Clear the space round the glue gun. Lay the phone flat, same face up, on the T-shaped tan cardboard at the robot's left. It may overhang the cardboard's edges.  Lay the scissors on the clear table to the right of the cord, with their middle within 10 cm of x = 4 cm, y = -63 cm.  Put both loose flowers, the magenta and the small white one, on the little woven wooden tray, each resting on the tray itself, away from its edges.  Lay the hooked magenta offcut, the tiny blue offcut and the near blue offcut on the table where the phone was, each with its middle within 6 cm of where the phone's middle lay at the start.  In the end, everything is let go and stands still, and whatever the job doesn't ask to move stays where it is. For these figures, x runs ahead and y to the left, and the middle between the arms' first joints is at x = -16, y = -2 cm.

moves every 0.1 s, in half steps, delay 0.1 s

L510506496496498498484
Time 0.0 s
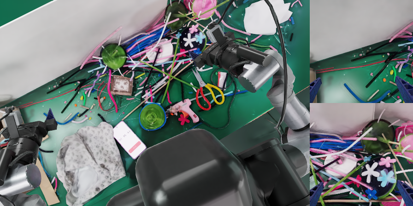C578 R539727355449560562577501563103e612698262 L393729292486558580598499518103e429714185

L522512494493496497484
L541518491489494495491
L553522487486492492500
L570530481480490490500
L580534479478488491500
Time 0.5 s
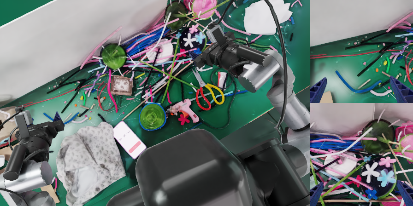C578 R539727355449560562577501563103e612698262 L401734289484567572597496526088e432716187

L598540477475488488500
L608546475470484483500
L615546473469484485500
L615546473469486485500e504504543
L615550472468484483500e411462539
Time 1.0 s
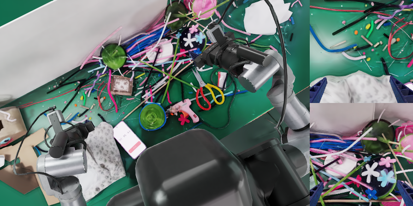C578 R539727355449560562577501563103e612698262 L427747281484586548590493543088e438719197

L608554469467484486500
L609558460462484487500e383420590
L611562457460484488500e438442604
L593554462465484490500e490472589
L576542473473488491500
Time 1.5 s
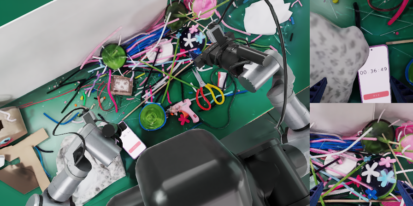C578 R539727355449560562577501563103e612698262 L456761272493598518580495560088e420708214

L565532479480490492500
L555528481481492492500e519500538
L537520489487494495500e506490533
L526514495492496499500
L514508497
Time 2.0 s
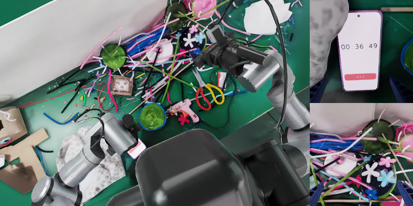C578 R539727355449560562577501563103e612698262 L470768267499600501574500567088e424707224

L505502498e495494507
Le492492503
hold
hold
hold
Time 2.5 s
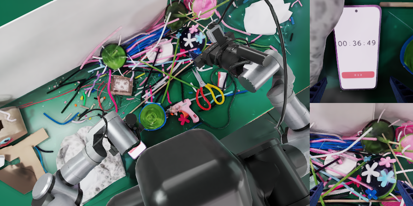C578 R539727355449560562577501563103e612698262 L472769267499600500574501567088e425707225

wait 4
L502510496
L506520492
L510536487
L510546487e486488503
L506544490e481482510
L494536498
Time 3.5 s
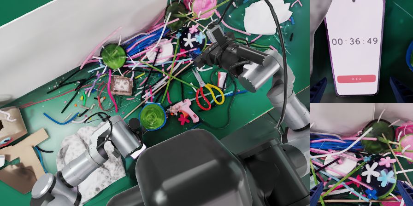C578 R539727355449560562577501563103e612698262 L474776265499600500574500567088e424707224

L498526499
L501520498
L503510497499498497460e495492507
L502506496498498499460e493492506
L497500503500500500460
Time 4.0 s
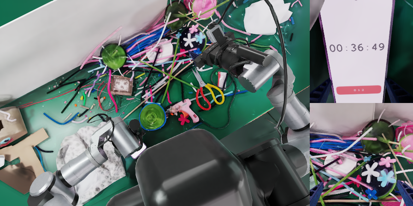C578 R539727355449560562577501563103e612698262 L473781264499600500574501568074e423706225

L499500502500500500460
L499500502500500500460
L503498497
L507494494500504500490
L514488493500520500490
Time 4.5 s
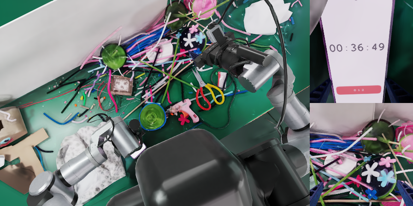C578 R539727355449560562577501563103e612698262 L473781264499600500574501567074e422705226

L519484497501532498490e494480530
L520480499501528498490e493474534
L511478500502524501490
L507466499500514500490
L505456498
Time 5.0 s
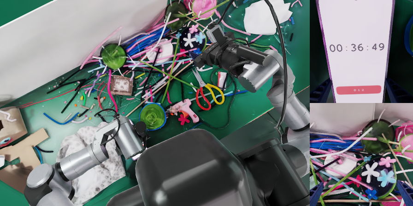C578 R539727355449560562577501563103e612698262 L476776263499600500587501550074e421701232

L505444504
L506438502e482456534
L503442503e480448537
L500446504
L502470501
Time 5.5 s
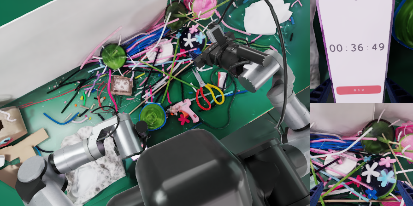C578 R539727355449560562577501563103e612698262 L477762263499600499587501550074e419693237

L503490503e495488507
Le496490505
hold
hold
hold
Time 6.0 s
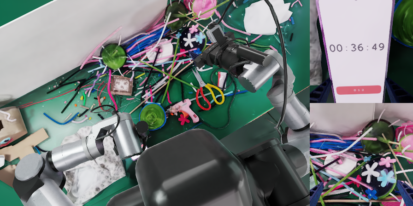C578 R539727355449560562577501563103e612698262 L477760263499600500587501549074e417690239

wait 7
L487496499
L477492497
L466488495
L460488492e460454488
L447484491e452444480
L437480491
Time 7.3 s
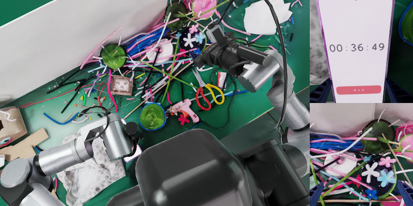C578 R539727355449560562577501563103e612698262 L469757262500600499587501549074e410684235

L427480488
L421478487
L407478484
L399478482
L386478482
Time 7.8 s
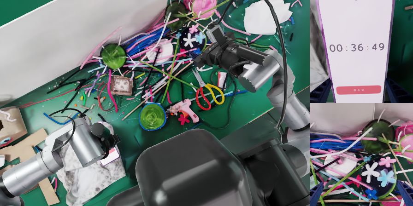C578 R539727355449560562577501563103e612698262 L448751258499600500587501548074e398671220

L378480480
L370488479
L370492479
L368502479
L368512479
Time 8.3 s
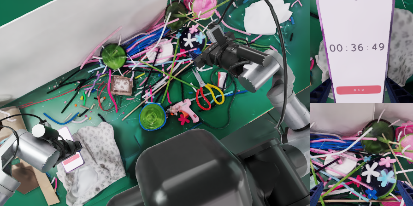C578 R539727355449560562577501563103e612698262 L416747253500600500588500548074e392654200

L369524477
L369532477
L374538474e501526487
L379540474e500538496
L409556480
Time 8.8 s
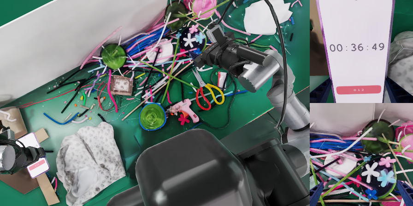C578 R539727355449560562577501563103e612698262 L383754248499600500588500547074e393654194

L433568485
L470572490
L487568490
L498556495
L497546492
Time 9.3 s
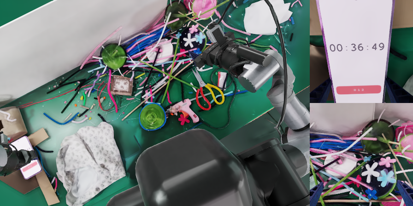C578 R539727355449560562577501563103e612698262 L372770246499600500587500549074e393665197

L496530494
L499522493
L497512497500498500521
L498506495500500500520
L498502495499500502516
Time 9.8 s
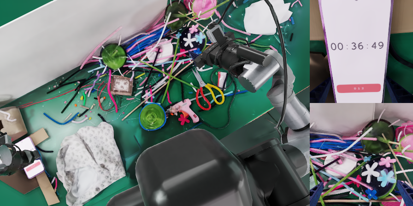C578 R539727355449560562577501563103e612698262 L372776246499600501587500549083e394669199

L500502494
L500502494
L499504493
L498502495
hold
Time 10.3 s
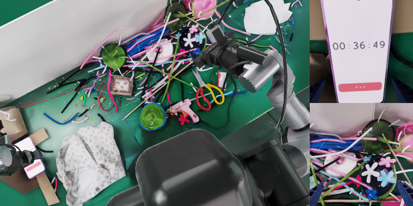C578 R539727355449560562577501563103e612698262 L371776246499600501587501549092e394669199

hold
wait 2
L500488500
L502476501
L500458504
L500444506
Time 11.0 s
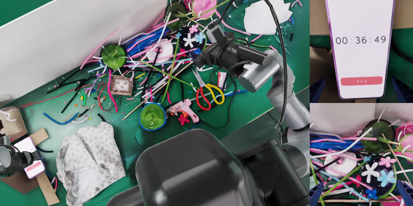C578 R539727355449560562577501563103e612698262 L372773245499600499587501550092e393666197

L499428508503500499510
L501418507503500499510
L499424508502502501506
L499432508
L501448507
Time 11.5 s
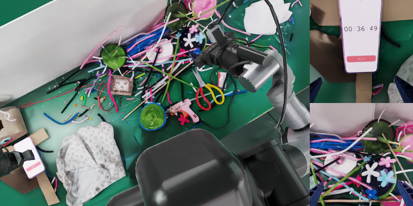C578 R539727355449560562577501563103e612698262 L372755245499600499587501550102e393656194

L499460508
L501480507
L500492506
L500496504
L500496504
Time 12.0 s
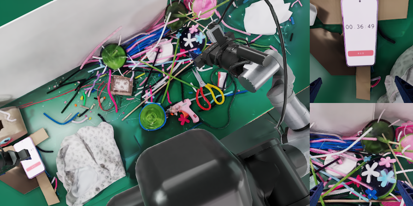C578 R539727355449560562577501563103e612698262 L372749245499600500587501549102e393652193

L500496504
L500496504
L500498504
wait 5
R503510493496502498460
R506520485492502494460
R511534474487504490460
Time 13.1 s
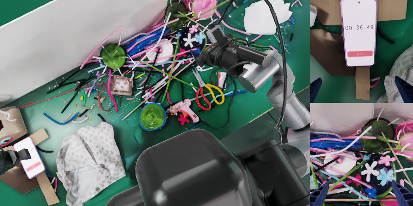C578 R539728354450562561578501562079e612698262 L372749246499600500587501549102e393652193

R513542469483506489468
R515556459476508484481
R518564451473510480493
R521574444470510479500
R524582436466510477500
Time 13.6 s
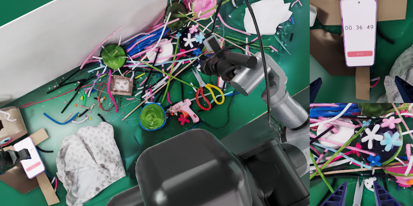C578 R544743344465579550583502555038e611698265 L372749246499600500587501549102e393652193

R524578441468510478500
R521570448469510481500
R517558457476508484500
R514548465480508485500
R511536474484506491500
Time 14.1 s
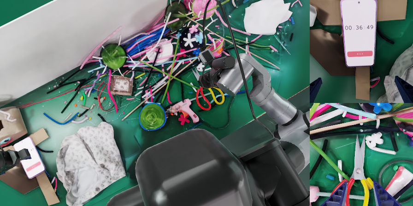C578 R551761330484595529588501547038e607700269 L372749246499600500587501549102e393652193

R507526483490504494500
R505514489495502496500
R499504497e506492507
Re506490507
hold
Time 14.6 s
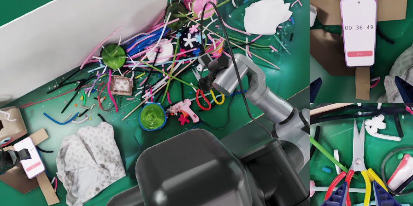C578 R552766327489597523590500544038e605701270 L372749246499600500587501549102e393652193

hold
hold
R497504501
R495510502500502500500
R497512503
R497512503500504500500
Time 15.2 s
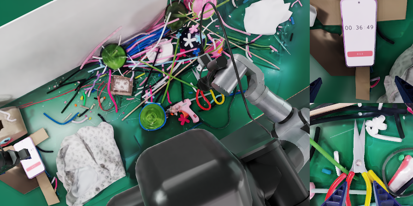C578 R551767327489597523590500544038e605701271 L372749246499600500587501549102e393652193

R498512504
R497512503500504500500e501496507
R497512503e501494507
R498512504500502500500
R498510504500504500500
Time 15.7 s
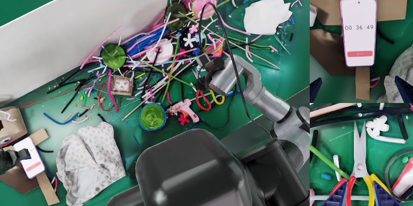C578 R550770328489597524591500541038e604701271 L372749246499600500587501549102e393652193

R498510504
R498512504500504500500
R499512502
R497512501
R498514504
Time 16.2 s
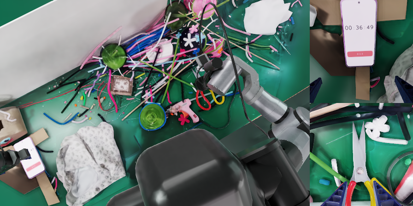C578 R550773329490597524592500539038e603702271 L372749246499600500587501549102e393652193

R498512504
R498512504
R498512504
R499512502
R499512502
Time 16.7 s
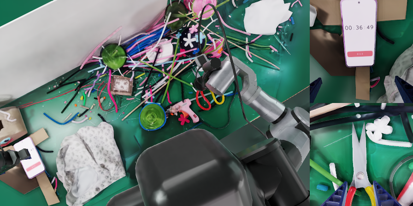C578 R550776329490597524592500539038e602703271 L372749246499600500587501549102e393652193

R498512504
R498512504
R498512504
R499514502
R501512503
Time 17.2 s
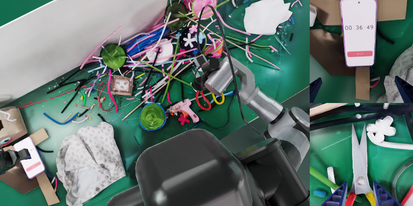C578 R549779330490597524592500539038e600704271 L372749246499600500587501549102e393652193

R501508503
R499506502
R499506502
R499506502
R501506503
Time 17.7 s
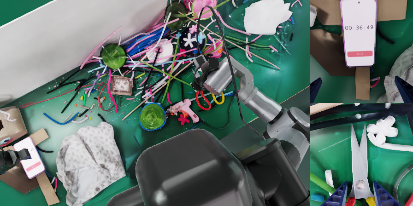C578 R549780331490597524592500539038e600705271 L372749246499600500587501549102e393652193

R500500500
R500500500
hold
hold
R501500498
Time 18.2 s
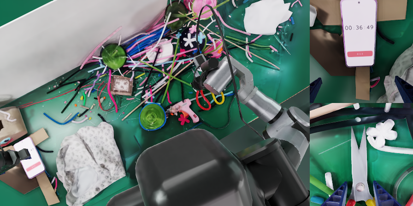C578 R549780331490597524592500539038e600705272 L372749246499600500587501549102e393652193

R501498498
R500498500500500500462
R500498500502500501462
R500498500502500501474
R502500501500500500474
R502500501500500500474
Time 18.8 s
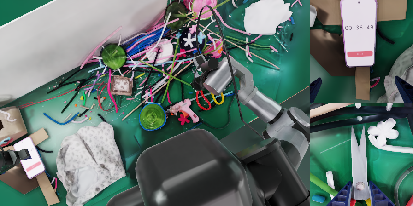C578 R549780331490596524592500539026e600704272 L372749246499600500587501549102e393652193

R502492501
R501484503
R500470500
R499456502
R498440506
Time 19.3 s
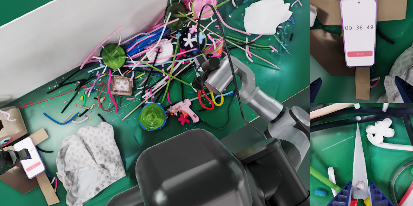C578 R549776330490597524592500539026e601703272 L372749246499600500587501549102e393652193

R498430506
R496432505
R496436505
R498462504
R498486506e507486509
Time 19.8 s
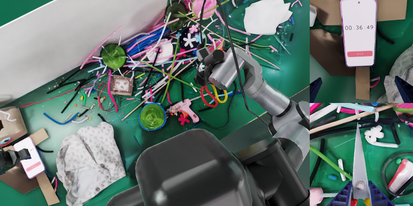C578 R549761331490597524592500539025e603699276 L372749246499600500587501549102e393652193

Re506490507
hold
hold
R511498500500504500490
R523496501500510500490
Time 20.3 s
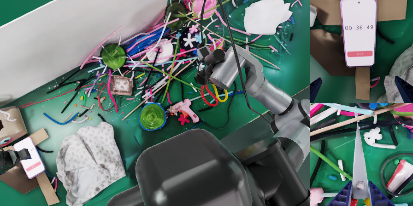C578 R549760331490597524592500538025e604697277 L372749246499600500587501549102e393652193

R541496500500516500490
R550496499500518500490e537474485
R563494500502524501490e543468479
R574494500503528499490
R588496497501534498490
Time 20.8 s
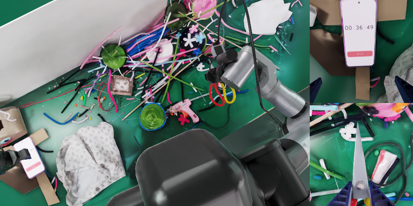C578 R562759331494596526598500522025e611693272 L372749246499600500587501549102e393652193

R598494499501540498490
R611496498501548498490
R620498497502554501490
R620502497503556499490
R616506498501558498490e517488468
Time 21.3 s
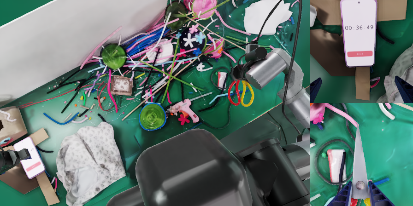C578 R589758331506596528598500480025e619689261 L372749246499600500587501549102e393652193

R607512498500558500490e510494480
R602514499501558498490
R603522497501560498490
R610526495501560498490
R607534498503556499490
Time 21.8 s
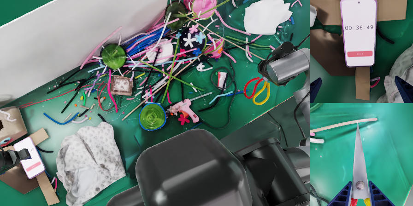C578 R616762330521596521573499432025e620690257 L372749246499600500587501549102e393652193

R599538502502554501490
R571548505502532501490
R548556509500510500490
R524556504
R517546505
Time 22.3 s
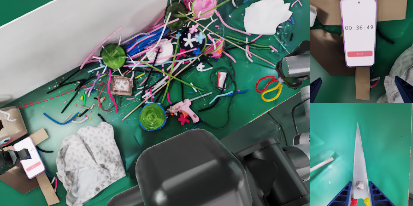C578 R635773332526595515550500414025e617693259 L372749246499600500587501549102e393652193

R508532506
R506520502
R504508502501500498520
R503502499501500498520
R500502500500500500515
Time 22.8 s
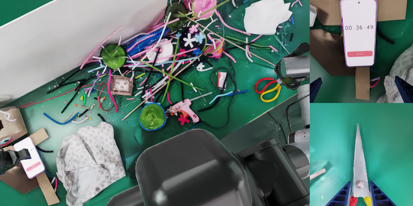C578 R637779333526595515550500413035e615695261 L372749246499600500587501549102e393652193

hold
hold
hold
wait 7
R496486498
R493474495
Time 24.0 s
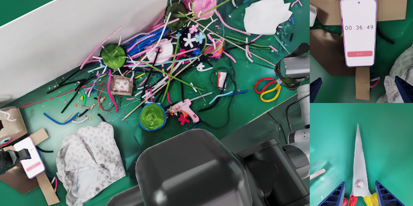C578 R637779332526595515550500413044e616694261 L372749246499600500587501549102e393652193

R490452494
R485440489
R458434498503486499508
R432436502503472499508
R403446514503458499500
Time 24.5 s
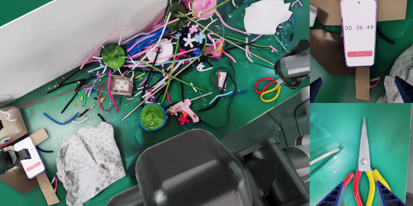C578 R629766331525595517556500417049e619691258 L372749246499600500587501549102e393652193

R386454520503450499500
R387468517500444500500
R400476517503442499500
R398488517503444499500
R387494518502444501500
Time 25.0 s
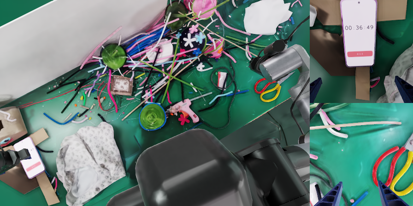C578 R602758336515595528588501452051e619689261 L372749246499600500587501549102e393652193

R379502522502444501500
R374510522503446499500
R380516520503452499500
R387520517502458501500
R405520515500466500500
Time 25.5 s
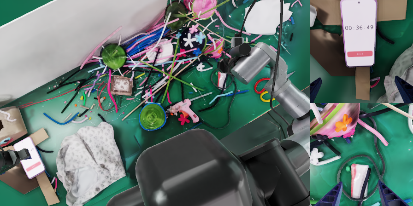C578 R571760341499594533600501499051e612692271 L372749246499600500587501549102e393652193

R419520514501472498500
R436516513503478499500
R445516508500482500500
R463512506500488500500
R472508506500492500500
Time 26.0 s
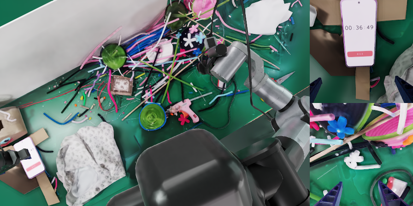C578 R552764344492594533598500521051e604696279 L372749246499600500587501549102e393652193

R488504504
hold
hold
hold
R501510503
R500520506
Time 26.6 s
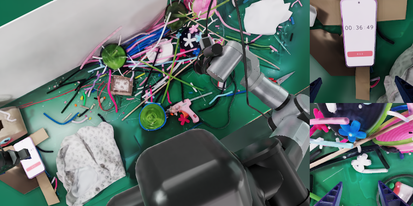C578 R550765344492594533597500524051e601697280 L372749246499600500587501549102e393652193

R496530509500498500500
R497534514
R497540514
R497542514
R497536512
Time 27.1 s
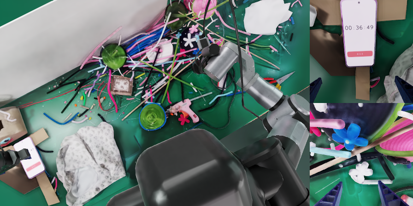C578 R549774347491594533597500525051e598700281 L372749246499600500587501549102e393652193

R498528510
R497518507
R498514504
R498506504500500500495
R499502502500500500495
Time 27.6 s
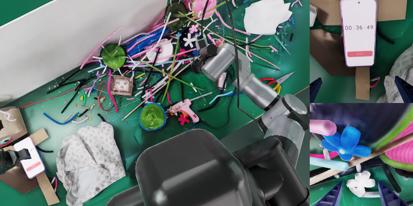C578 R549780349492594532597500525050e595701281 L372749246499600500587501549102e393652193

R499500502502498501495
R500500500500500500495
R501500498500500500495
R500500500500500500495
R500500500500500500495
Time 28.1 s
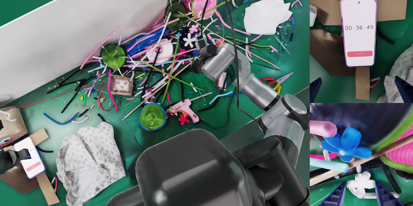C578 R548780350491594533597500525041e595701281 L372749246499600500587501549102e393652193

R501500498500500500495
R500500500500500500495
R500500500500500500495
R500500500500500500495
R500500500500500500495
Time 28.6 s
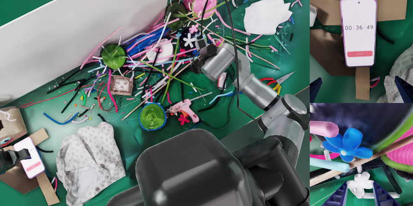C578 R548780349491594533597500525036e595701281 L372749246499600500587501549102e393652193

R500500500500500500495
R500492500500500500508
R500486500
R500470500
R499456502
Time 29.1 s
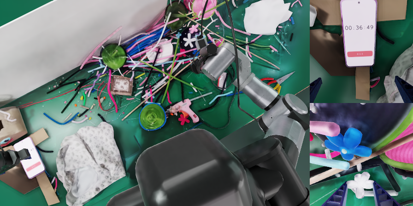C578 R549778349492594532597500525036e596701281 L372749246499600500587501549102e393652193

R498440504
R497430503
R495430507
R496436505
R496462505
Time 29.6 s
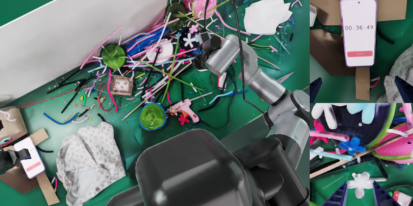C578 R549763349492594532597500525036e599696284 L372749246499600500587501549102e393652193

R496486505
hold
hold
R497496501
hold
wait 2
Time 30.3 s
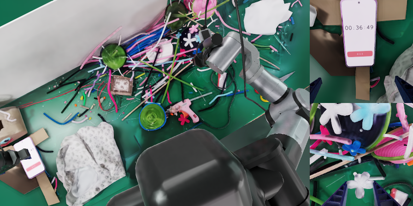C578 R549760349491594533597500525036e599695285 L372749246499600500587501549102e393652193

hold
R488496497499494502500
R477494493501490503500
R463492491501484503500
R451492487501478503500
R437490485503470503500
R428490481503466503500
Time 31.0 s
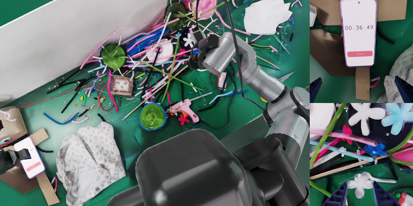C578 R540758347485594532592502539036e597695286 L372749246499600500587501549102e393652193

R414490478502462505500
R405490474503456508500
R395492472503452508500
R389494470504450506500
R385500470504450506500
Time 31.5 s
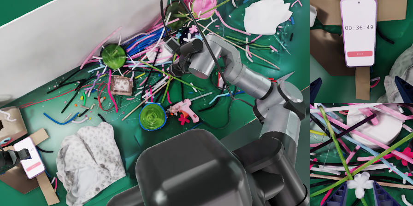C578 R515755341468591525570505572036e589696290 L372749246499600500587501549102e393652193

R388506472501450507500
R398510474501454507500
R410512478502458505500
R422514479503464503500
R431514483503470503500
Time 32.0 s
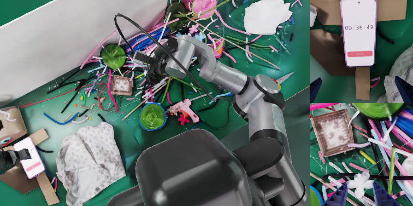C578 R488756333454588510532506594036e574697296 L372749246499600500587501549102e393652193

R444514484501474503500
R453514487501478503500
R466512493502484501500
R476510495500490500500
R490506498
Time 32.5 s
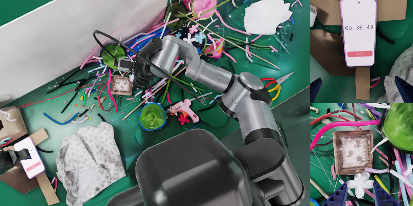C578 R475758330451587502512505599036e564697297 L372749246499600500587501549102e393652193

R498504499
hold
hold
hold
hold
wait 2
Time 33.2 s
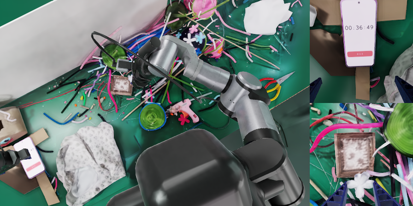C578 R474759330451587501511505599036e562697297 L372749246499600500587501549102e393652193

hold
R493510501
R484520502
R478534502
R473542502
R476542501
R480538501
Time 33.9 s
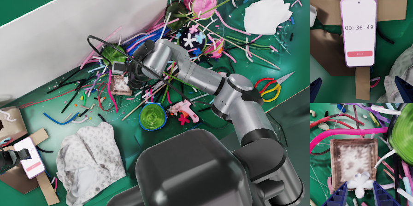C578 R468766330451587501511505599036e556698296 L372749246499600500587501549102e393652193

R488528502
R493518501
R497508503500500500514
R500502500500500500512
R502500501500500500506
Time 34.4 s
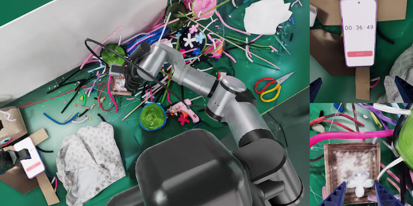C578 R465771330451587501511505599045e552699295 L372749246499600500587501549102e393652193

hold
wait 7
R507490499
R513478499
R522458500
R529446499
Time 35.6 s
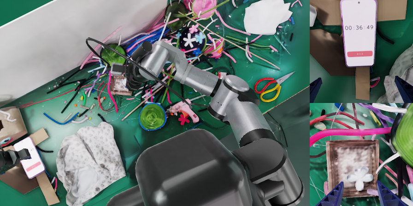C578 R468768330451587501510505599048e555698295 L372749246499600500587501549102e393652193

R541440495499512497495
R552440489496522494495
R554450483494534489495
R557462482489546485495
R550476479489548485495
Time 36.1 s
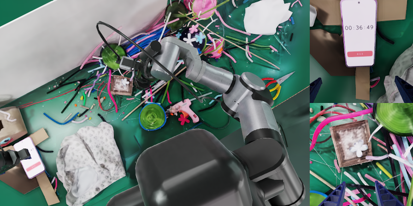C578 R481755327458591506533509594041e565697297 L372749246499600500587501549102e393652193

R545486486490550483495
R542498483487550484495
R544502483489548485495
R551514480489550485495e513492505
R555524477487550484495e519490508
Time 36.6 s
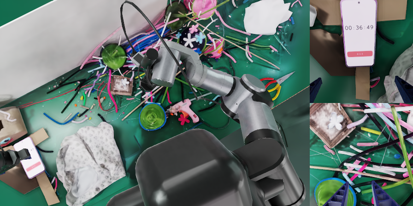C578 R494754323478597511574510566033e566698296 L372749246499600500587501549102e393652193

R560532479490546483495
R559538477490546483495
R555538477491538485495e520498499
R542534481491530490495e523488507
R532524491495520491495
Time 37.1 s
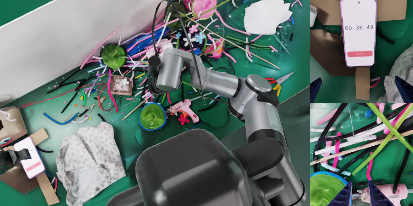C578 R509762317495600506595503530024e571698296 L372749246499600500587501549102e393652193

R520518493496514494495
R512512496499508497495
R505504498e505488509
Re503486510
R498498504
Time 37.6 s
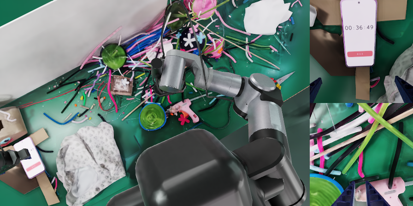C578 R513765315499600504598500521017e573697296 L372749246499600500587501549102e393652193

hold
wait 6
R501506492
R502512484500498500500
R503526477498496499500
R503536477498496499500e507494503
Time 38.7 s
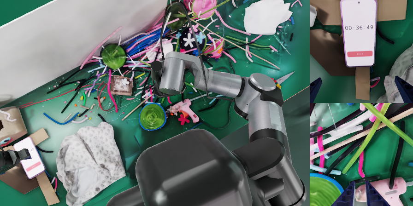C578 R513767314498600505597500522017e574697296 L372749246499600500587501549102e393652193

R502544486e505494504
R506546502
R502540501
R503534497
R501524498
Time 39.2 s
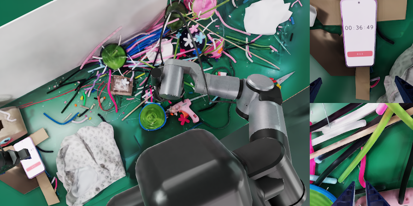C578 R513777312498600505597500524017e574698295 L372749246499600500587501549102e393652193

R503518497
R502510496500500500494
R502506496500500500494
R501502498500500500492
R502502496498498499493
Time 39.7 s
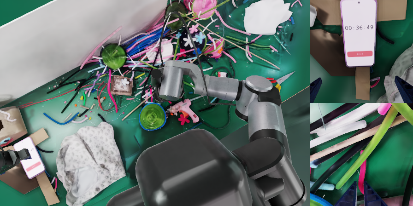C578 R513780312498600505597500523009e573699295 L372749246499600500587501549102e393652193

R502502496498500499495
hold
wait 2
R501500498500514500504
R503500499500530500500
R504500500500534500500
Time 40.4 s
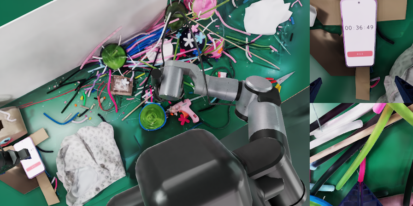C578 R513780312499600505599500516003e573699294 L372749246499600500587501549102e393652193

R504500500500532500500
R504490500500518500500
R503480499
R499464502e505478519
R498454504e505470524
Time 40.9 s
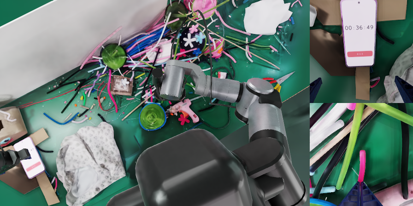C578 R514777312500600504600500497003e574699294 L372749246499600500587501549102e393652193

R498442506
R499436502
R496434505
R496440505e504458528
R497466503e504466523
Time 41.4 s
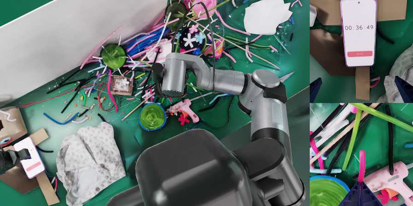C578 R514763312500600504600500497003e576693298 L372749246499600500587501549102e393652193

R500488506
hold
hold
hold
R490496492
R483496484499498502500
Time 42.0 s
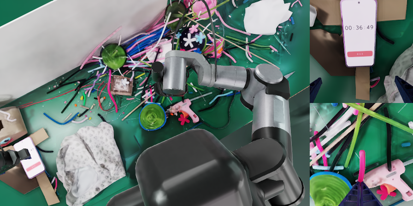C578 R513760312500600505600500497003e576689301 L372749246499600500587501549102e393652193

R472494473499494502500
R468494467499494502500e479484513
R457492457500492504500e474482515
R455492456500492504500
R442494442500488506500
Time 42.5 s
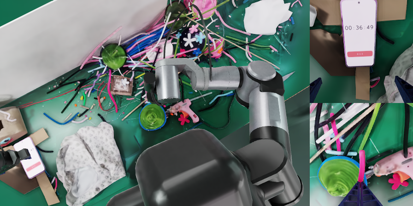C578 R505758304497600504600503502003e570688303 L372749246499600500587501549102e393652193

R437496437500488506500
R428500423499486508500e440502499
R421506418501484509500e432502496
R416518414500480511500
R416530414497480512500
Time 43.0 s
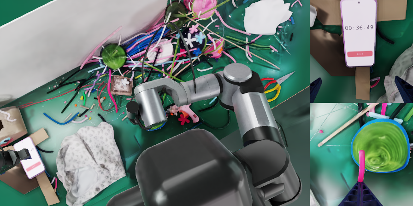C578 R486759284489599503598511514003e556691301 L372749246499600500587501549102e393652193

R429540426499484508500
R439546438500486506500
R457554463500492504500
R473562480
R488558493
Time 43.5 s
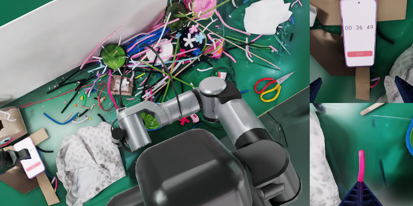C578 R469770269481598500595518525003e543697293 L372749246499600500587501549102e393652193

R493548497
R497534501
R501522498
R500510500498500499515e495494502
R500504500498500499515e496492505
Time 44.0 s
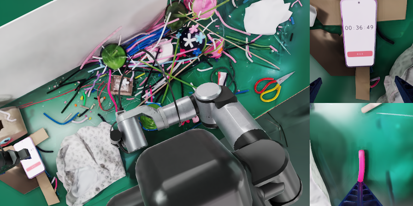C578 R468779268482598500595518525005e541700290 L372749246499600500587501549102e393652193

R500500504503500499509
hold
hold
hold
hold
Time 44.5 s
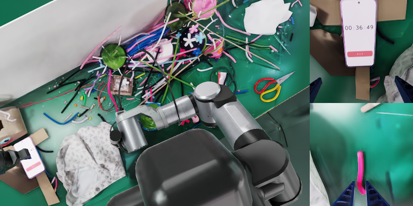C578 R468779268482598500595517525017e540699291 L372749246499600500587501549102e393652193

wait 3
R502488501
R504476500
R506456502
R510444502
R529436508497512501500
R552434510496526500500
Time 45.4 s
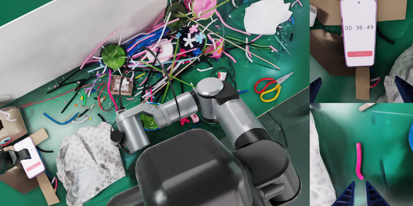C578 R471770268483599500596516523017e543697294 L372749246499600500587501549102e393652193

R574446515494540498500
R587456514493548497500
R585470513491550496500
R573476511491550496500e572488514
R577486512491550496500e577482512
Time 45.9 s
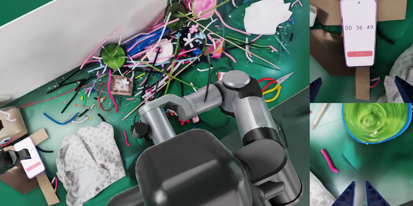C578 R491758272487599501597513482017e561695298 L372749246499600500587501549102e393652193

R580492515493550497500
R588502512491552496500
R593508514491552496500
R595516517493548495500e609474477
R595520517493546495500e607466470
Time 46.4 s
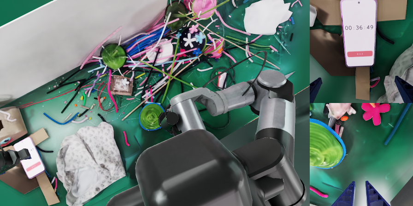C578 R514758276491600499578506438017e585692296 L372749246499600500587501549102e393652193

R585522515494540498500
R575522513494534498500
R559518509496526498500
R549516507497520497500
R536512506496514498500
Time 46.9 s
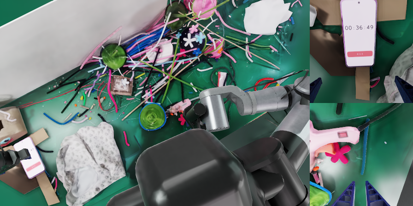C578 R534764280493600497555501417017e605684289 L372749246499600500587501549102e393652193

R527510507498512499500
R515506506500506500500
R504502502
hold
hold
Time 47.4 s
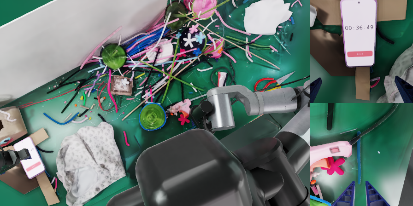C578 R538765280493600496550500413017e609681286 L372749246499600500587501549102e393652193

R501510503
R499520502
R498532499
R498540499498502499500
R501542498
R502544496
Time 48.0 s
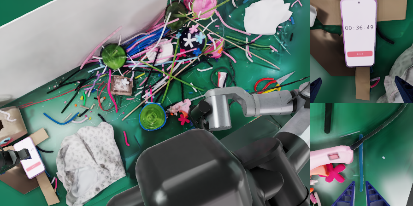C578 R537772281493600496549500413017e608684285 L372749246499600500587501549102e393652193

R500538496
R502530496
R501522498
R501516498
R501508498500500500494
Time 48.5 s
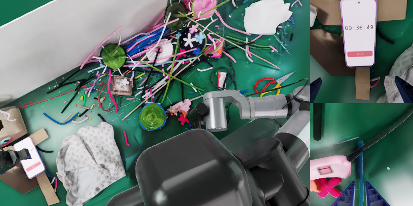C578 R537779281493600496549500413017e607688283 L372749246499600500587501549102e393652193

R501504498500500500494
R501502498500500500492
R501502498500500500493
R501502498500500500495
hold
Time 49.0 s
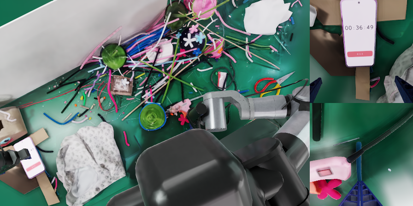C578 R537780281493600496549500413002e607689283 L372749246499600500587501549102e393652193

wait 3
R494500493
R489500491
R477498486
R471498482
R471490482
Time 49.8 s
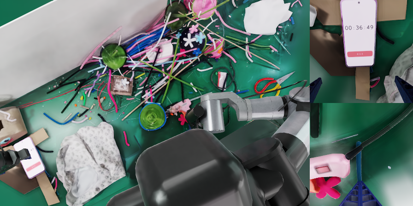C578 R535780280494600497548500412002e605691283 L372749246499600500587501549102e393652193

R483482489e491512496
R490470498e498502499
R495460502
R498448506
R496440509
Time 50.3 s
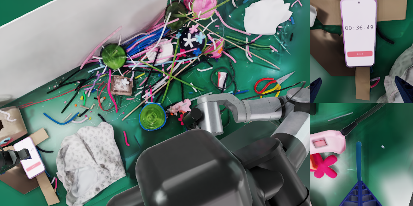C578 R532774276494600495549499413002e604692283 L372749246499600500587501549102e393652193

R494442508
R496446509
R497468507
R496488509
R498496506
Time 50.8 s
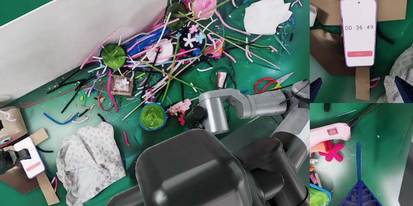C578 R532763277494600495549499413002e604688286 L372749246499600500587501549102e393652193

R498496506
R498496506
R498496506
hold
hold
hold
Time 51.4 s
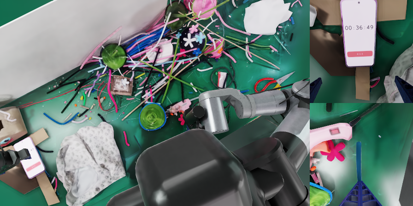C578 R532763277493600496549500413002e604688287 L372749246499600500587501549102e393652193

R489496500500494500500
R479492498500488500500
R467492497501480503500
R460492497501474503500
R448488496501466503500
R437486496501460503500
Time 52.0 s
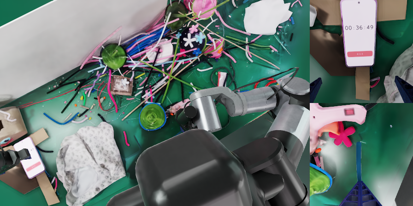C578 R524760277492600495563501423002e596690291 L372749246499600500587501549102e393652193

R430488497502454505500
R427492498502448505500
R430496497503448503500
R432498496503448503500e421484530
R439504497500448504500e428482527
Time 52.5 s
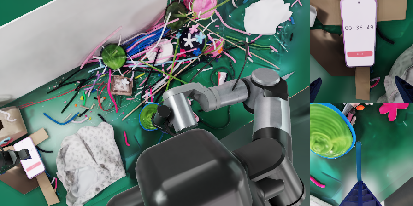C578 R505757275490599493591506459002e576692299 L372749246499600500587501549102e393652193

R440508499502448505500
R445514497503448503500
R447518498502448505500
R444526499500450504500
R439530497501450503500
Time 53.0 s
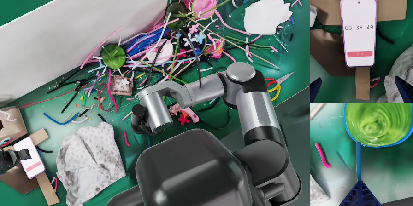C578 R489760274489599489599512509002e558690302 L372749246499600500587501549102e393652193

R441538495503452503500
R450546497503452503500
R467556497502474501500
R476560495
R492556494
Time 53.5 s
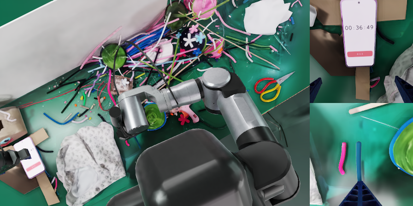C578 R476771273490599488589514544002e544691298 L372749246499600500587501549102e393652193

R499546493
R502534496
R502524496
R501512498500500500514
R501506498500500500514
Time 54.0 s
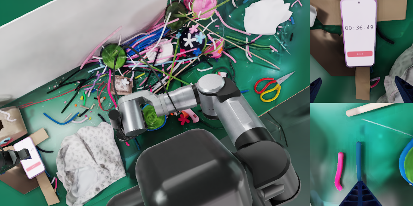C578 R475779272491599488589514543004e542694295 L372749246499600500587501549102e393652193

R501504498500500500509
R501504498
R501504498
R501504498
hold
hold
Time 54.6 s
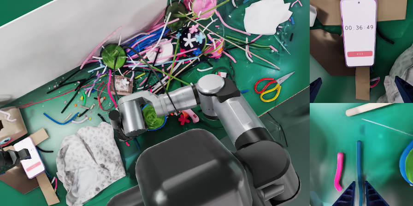C578 R475779272491599488589514543015e542694295 L372749246499600500587501549102e393652193

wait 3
R502488501
R503474503
R505450509
R506436511
R529428518503514499540
R555426525508530497540
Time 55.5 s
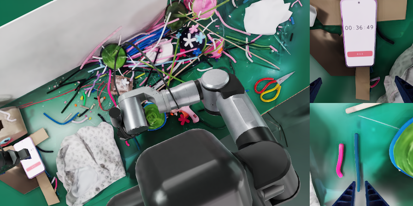C578 R478770273492599488590513541022e545691299 L372749246499600500587501549102e393652193

R574436526510542496531
R580450522511548494512
R586470522512550492500
R584484521511550494500
R592502523511548494500
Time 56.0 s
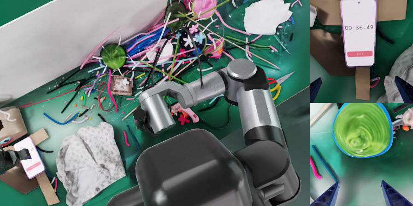C578 R498758280496600501600504498060e562686304 L372749246499600500587501549102e393652193

R597512527511548494500
R592520523509542493500e573484495
R579524519507534494500e562482495
R563524515506524496500
R555522509504520495500
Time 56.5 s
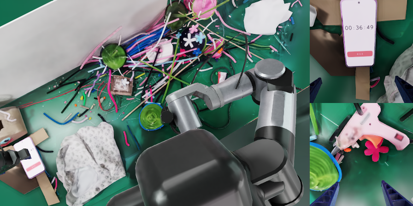C578 R521762287503599510592501460060e580684303 L372749246499600500587501549102e393652193

R539516505502514496500
R528512505501510498500
R514504503
R504500500e500492504
hold
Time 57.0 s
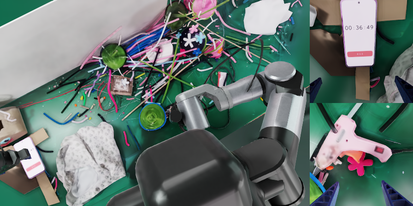C578 R528765289507599511587500451060e587684301 L372749246499600500587501549102e393652193

hold
hold
hold
R499508502502498501500
R500518500502494501500
R502532496498490499500
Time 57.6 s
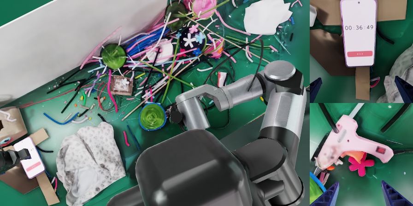C578 R528766289506599512588501453060e587684301 L372749246499600500587501549102e393652193

R502538496498490499500
R504542500
R504542500
R506536502
R504532502
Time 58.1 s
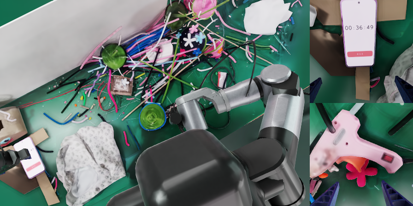C578 R528775289505599512590501457060e587687299 L372749246499600500587501549102e393652193

R504524502
R503516499
R503508499501498498495
R501504498500498500495
R502502501500500500495
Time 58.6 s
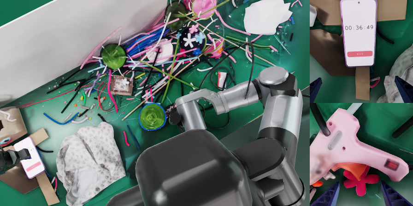C578 R528780289505599512591500458058e586689298 L372749246499600500587501549102e393652193

R502502501500500500495
R502502501500500500495
R502502501500500500495
R502500501501500498495
R500500500500500500495
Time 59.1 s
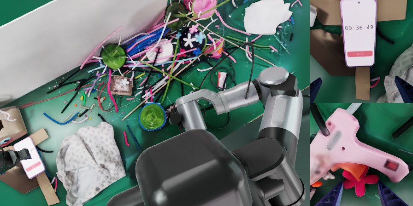C578 R529780289505599512591500458049e586689298 L372749246499600500587501549102e393652193

R498500499500500500495
R500500500500500500495
R500500500500500500495
R500500500500500500495
R499500491500500500508
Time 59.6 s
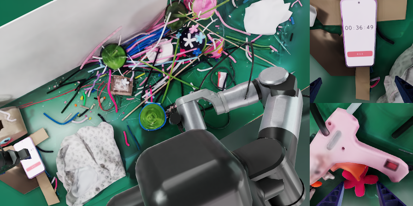C578 R529780289505599512591500458046e586689298 L372749246499600500587501549102e393652193

R499500482
R498500469
R497500464
R497490471
R498482480
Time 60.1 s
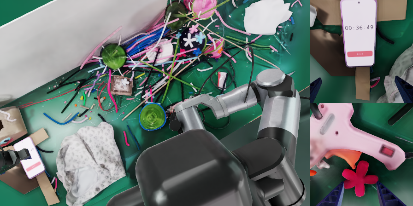C578 R528779285505599513591500457046e585690297 L372749246499600500587501549102e393652193

R498468488
R495454496
R497440503
R497432503
R495436502
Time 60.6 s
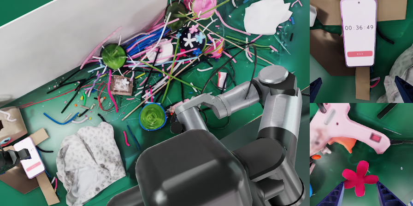C578 R529769282506599512591499457046e585687299 L372749246499600500587501549102e393652193

R495442502
R495466502
R497488503
hold
hold
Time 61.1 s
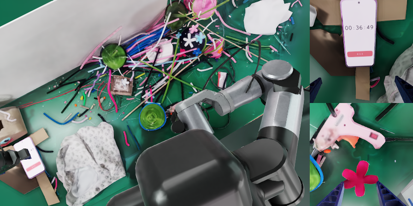C578 R528760282505599512591500458046e584683302 L372749246499600500587501549102e393652193

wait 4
R488498508500490500500
R476494516502480501500
R461492527503468503500
R455490531503460503500e469470522
R447490539505454504500e466468525
R441490545505446504500
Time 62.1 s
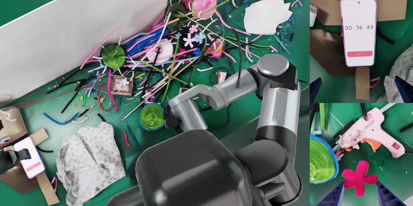C578 R520757288500599515599503484046e580679305 L372749246499600500587501549102e393652193

R438492546505446504500
R438494546505446504500
R439496544505446504500
R440496547505446504500
R441498545506446502500
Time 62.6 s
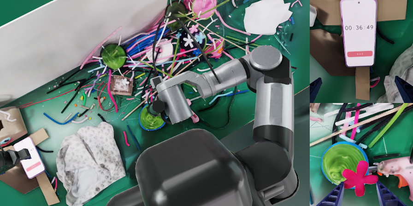C578 R503755300487598515593506537046e572674309 L372749246499600500587501549102e393652193

R440500547505448504500e471500503
R439502544503448503500e471504501
R438502546505448504500
R435502547504448506500
R440506547505448504500
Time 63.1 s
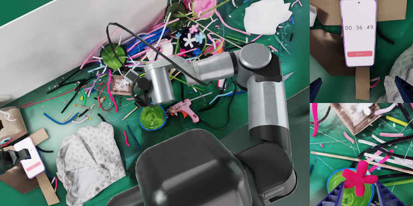C578 R487755311476597510560507580046e563672310 L372749246499600500587501549102e393652193

R442510547505448504500
R442510547505450504500
R450510544506458502500
R454508538504462502500
R467508528501472503500
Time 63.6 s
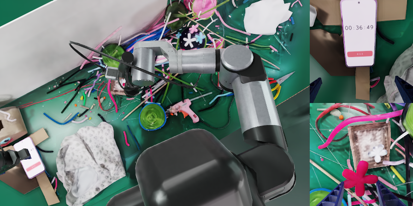C578 R472757321471596500516504599046e552672309 L372749246499600500587501549102e393652193

R475504524501482503500
R488504513502490501500
R494500504
hold
hold
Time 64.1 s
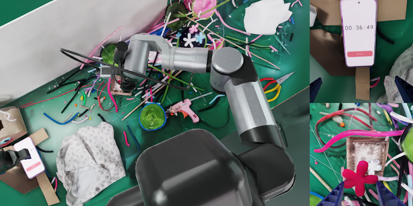C578 R468758325470595498503504600046e545673308 L372749246499600500587501549102e393652193

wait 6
R491510501
R478518500
R466528499
R458534502
R471540501
R486542503
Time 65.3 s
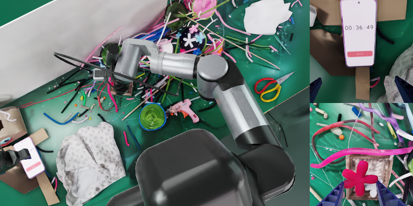C578 R460764324470595498503503600046e537676304 L372749246499600500587501549102e393652193

R497536501
R503526499
R503514499498502499514
R503506497498502499512
R503504497500500500506
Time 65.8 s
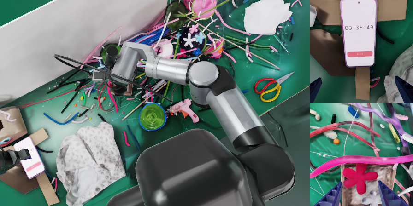C578 R458770325470595498504503600054e532679300 L372749246499600500587501549102e393652193

R503504497
R503504499
hold
hold
hold
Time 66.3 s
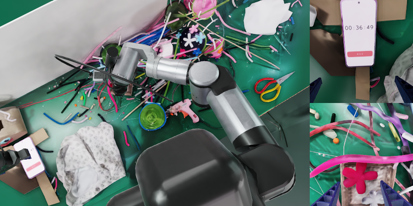C578 R459770325470595498504503600057e533679301 L372749246499600500587501549102e393652193

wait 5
R504486500
R509474499
R516454504
R517440505
R546436504501498498495
R572440497500498494495
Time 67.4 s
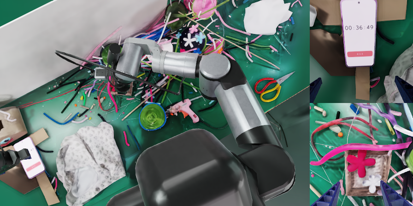C578 R463761325470595498504504600056e541675305 L372749246499600500587501549102e393652193

R599456495502496490495
R614468491502494490495
R630490488502496486495
R631504487502496484495
R631518487502496484495e590504491
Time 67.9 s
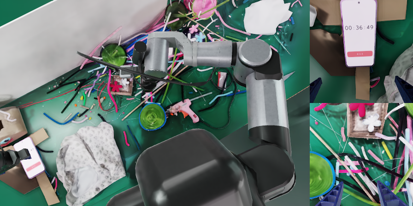C578 R492752323480598498502502600047e564667311 L372749246499600500587501549102e393652193

R629526490502496486495e590508485
R615530489500496489495
R604530493501498492495
R591532490501498492495
R581530492501498492495
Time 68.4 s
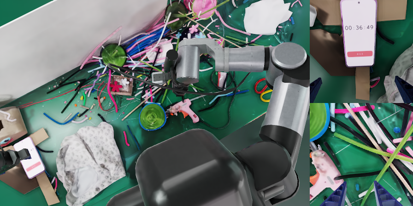C578 R522759321491600500499500600039e585667308 L372749246499600500587501549102e393652193

R561524493500498496495
R554522496500500496495
R539516499502500496495
R531512498502500496495
R515506500501500498495
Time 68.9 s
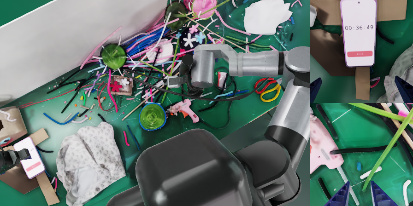C578 R536765320495600500498500600030e593666304 L372749246499600500587501549102e393652193

R506504500500500500495
R502502501500500500495
R504500502500500500495
R503500503
hold
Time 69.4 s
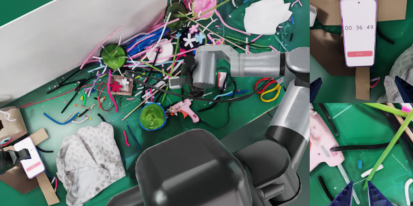C578 R537765320495600500497500600022e594666304 L372749246499600500587501549102e393652193

hold
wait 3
R500510500
R501520498500496500500
R499532497500492500500
R497538497501492498500
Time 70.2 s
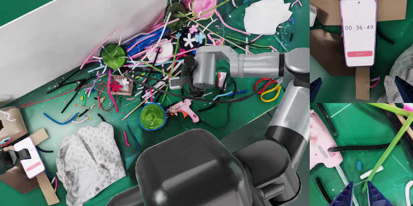C578 R537768320494600500495500600021e593667304 L372749246499600500587501549102e393652193

R497540497
R496542498
R500536500
R499530497
R498520499
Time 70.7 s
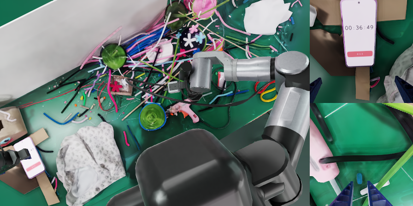C578 R536778320495600500493500600021e590673304 L372749246499600500587501549102e393652193

R498514499
R500508500500498500494
R500504500500498500494
R500500500500500500489
R498500499500500500491
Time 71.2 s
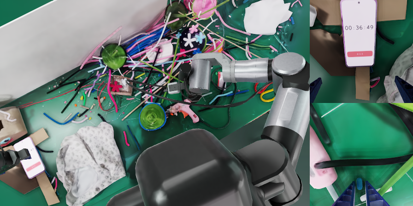C578 R536780320495600500492500600013e590674304 L372749246499600500587501549102e393652193

R498500499500500500493
R498500499500500500495
R498500499500500500495
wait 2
R500492500500500500504
R500484500
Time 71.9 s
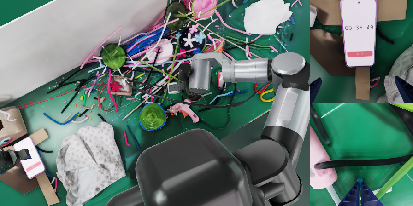C578 R536780319495600500492500600004e590674304 L372749246499600500587501549102e393652193

R499468502
R497456503
R496442505
R496430505
R496430505
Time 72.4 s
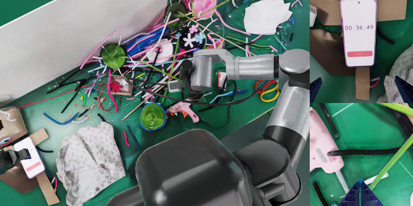C578 R537770319496600499493500600004e592669304 L372749246499600500587501549102e393652193

R497436503e517476496
R497464503e510492496
R497490501
hold
hold
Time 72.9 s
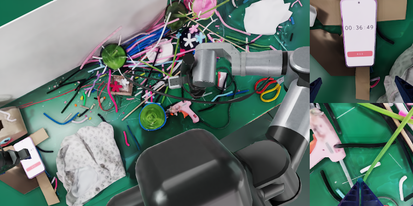C578 R536760320495600500493500600005e594665304 L372749246499600500587501549102e393652193

hold
R492496493
R483496484
R469494476
R465492470501498503500
R459492464
R453494457
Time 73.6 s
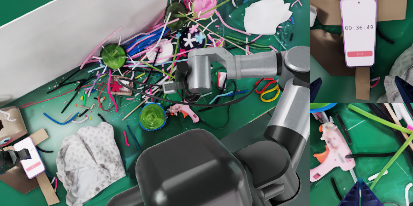C578 R530759314495600500493500600005e590667305 L372749246499600500587501549102e393652193

R441494448499498502500
R437494442498498504500
R430494434
R424494428501498503500
R412498419500498504500e415552497
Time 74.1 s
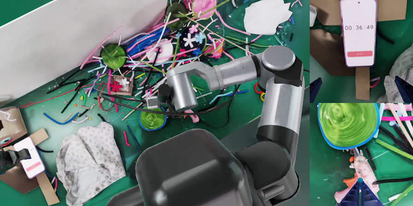C578 R514758298493600499493500600005e577673308 L372749246499600500587501549102e393652193

R407502415e405556489
R405510411500500506500
R406516418501500507500
R414524419
R417528423499498502500
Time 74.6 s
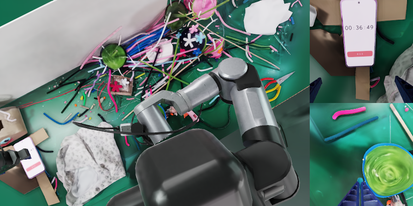C578 R489760275488599499493500600005e552686304 L372749246499600500587501549102e393652193

R429536436
R438542446501500503500
R457552467
R475560481
R491556496
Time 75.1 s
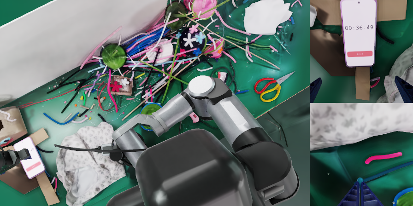C578 R473771261486599499492500600005e535693293 L372749246499600500587501549102e393652193

R494546498
R497532503
R499520502
R499510502500500500514
R500504500500500500512e497494503
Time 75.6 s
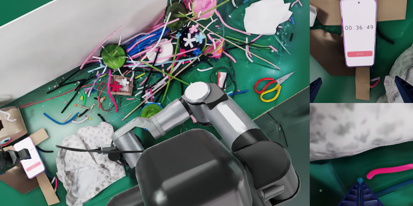C578 R472779261486599499492500600007e534696290 L372749246499600500587501549102e393652193

R500502500500500500507e496492505
hold
hold
hold
hold
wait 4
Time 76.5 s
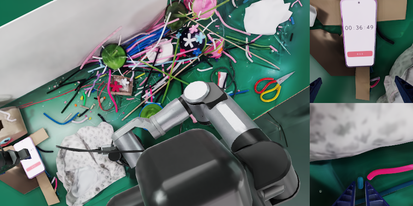C578 R472780260486599499492500600016e533695291 L372749246499600500587501549102e393652193

R503488499
R504476500
R503458499
R504446500
R510432502499500502540
R516424504499500502540
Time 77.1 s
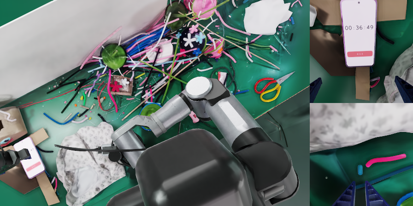C578 R474771261487599499493500600023e534691294 L372749246499600500587501549102e393652193

R519430506501498503540
R521440506502498501540
R519456506500500500540e507464525
R513466505499500502524e505462524
R507484505502498501508
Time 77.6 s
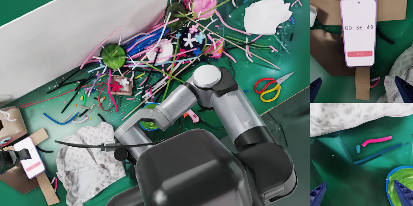C578 R479756263487599499493500600098e537684300 L372749246499600500587501549102e393652193

R503496499
hold
hold
hold
hold
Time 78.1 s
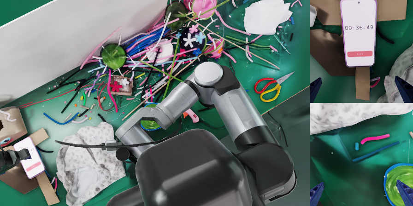C578 R480755263487599499493500600102e537682301 L372749246499600500587501549102e393652193

hold
hold
hold
hold
hold
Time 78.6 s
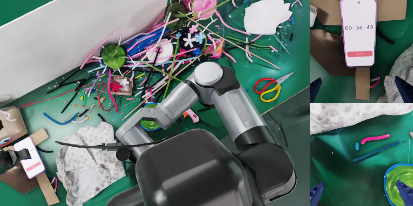C578 R480755263487599499492500600102e537682301 L372749246499600500587501549102e393652193

hold
hold
hold
hold
hold
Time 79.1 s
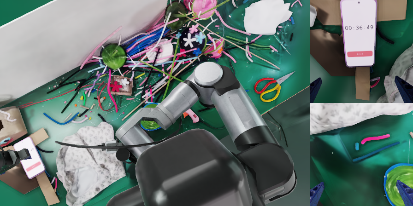C578 R480755263487599499492500600102e537682301 L372749246499600500587501549102e393652193

done
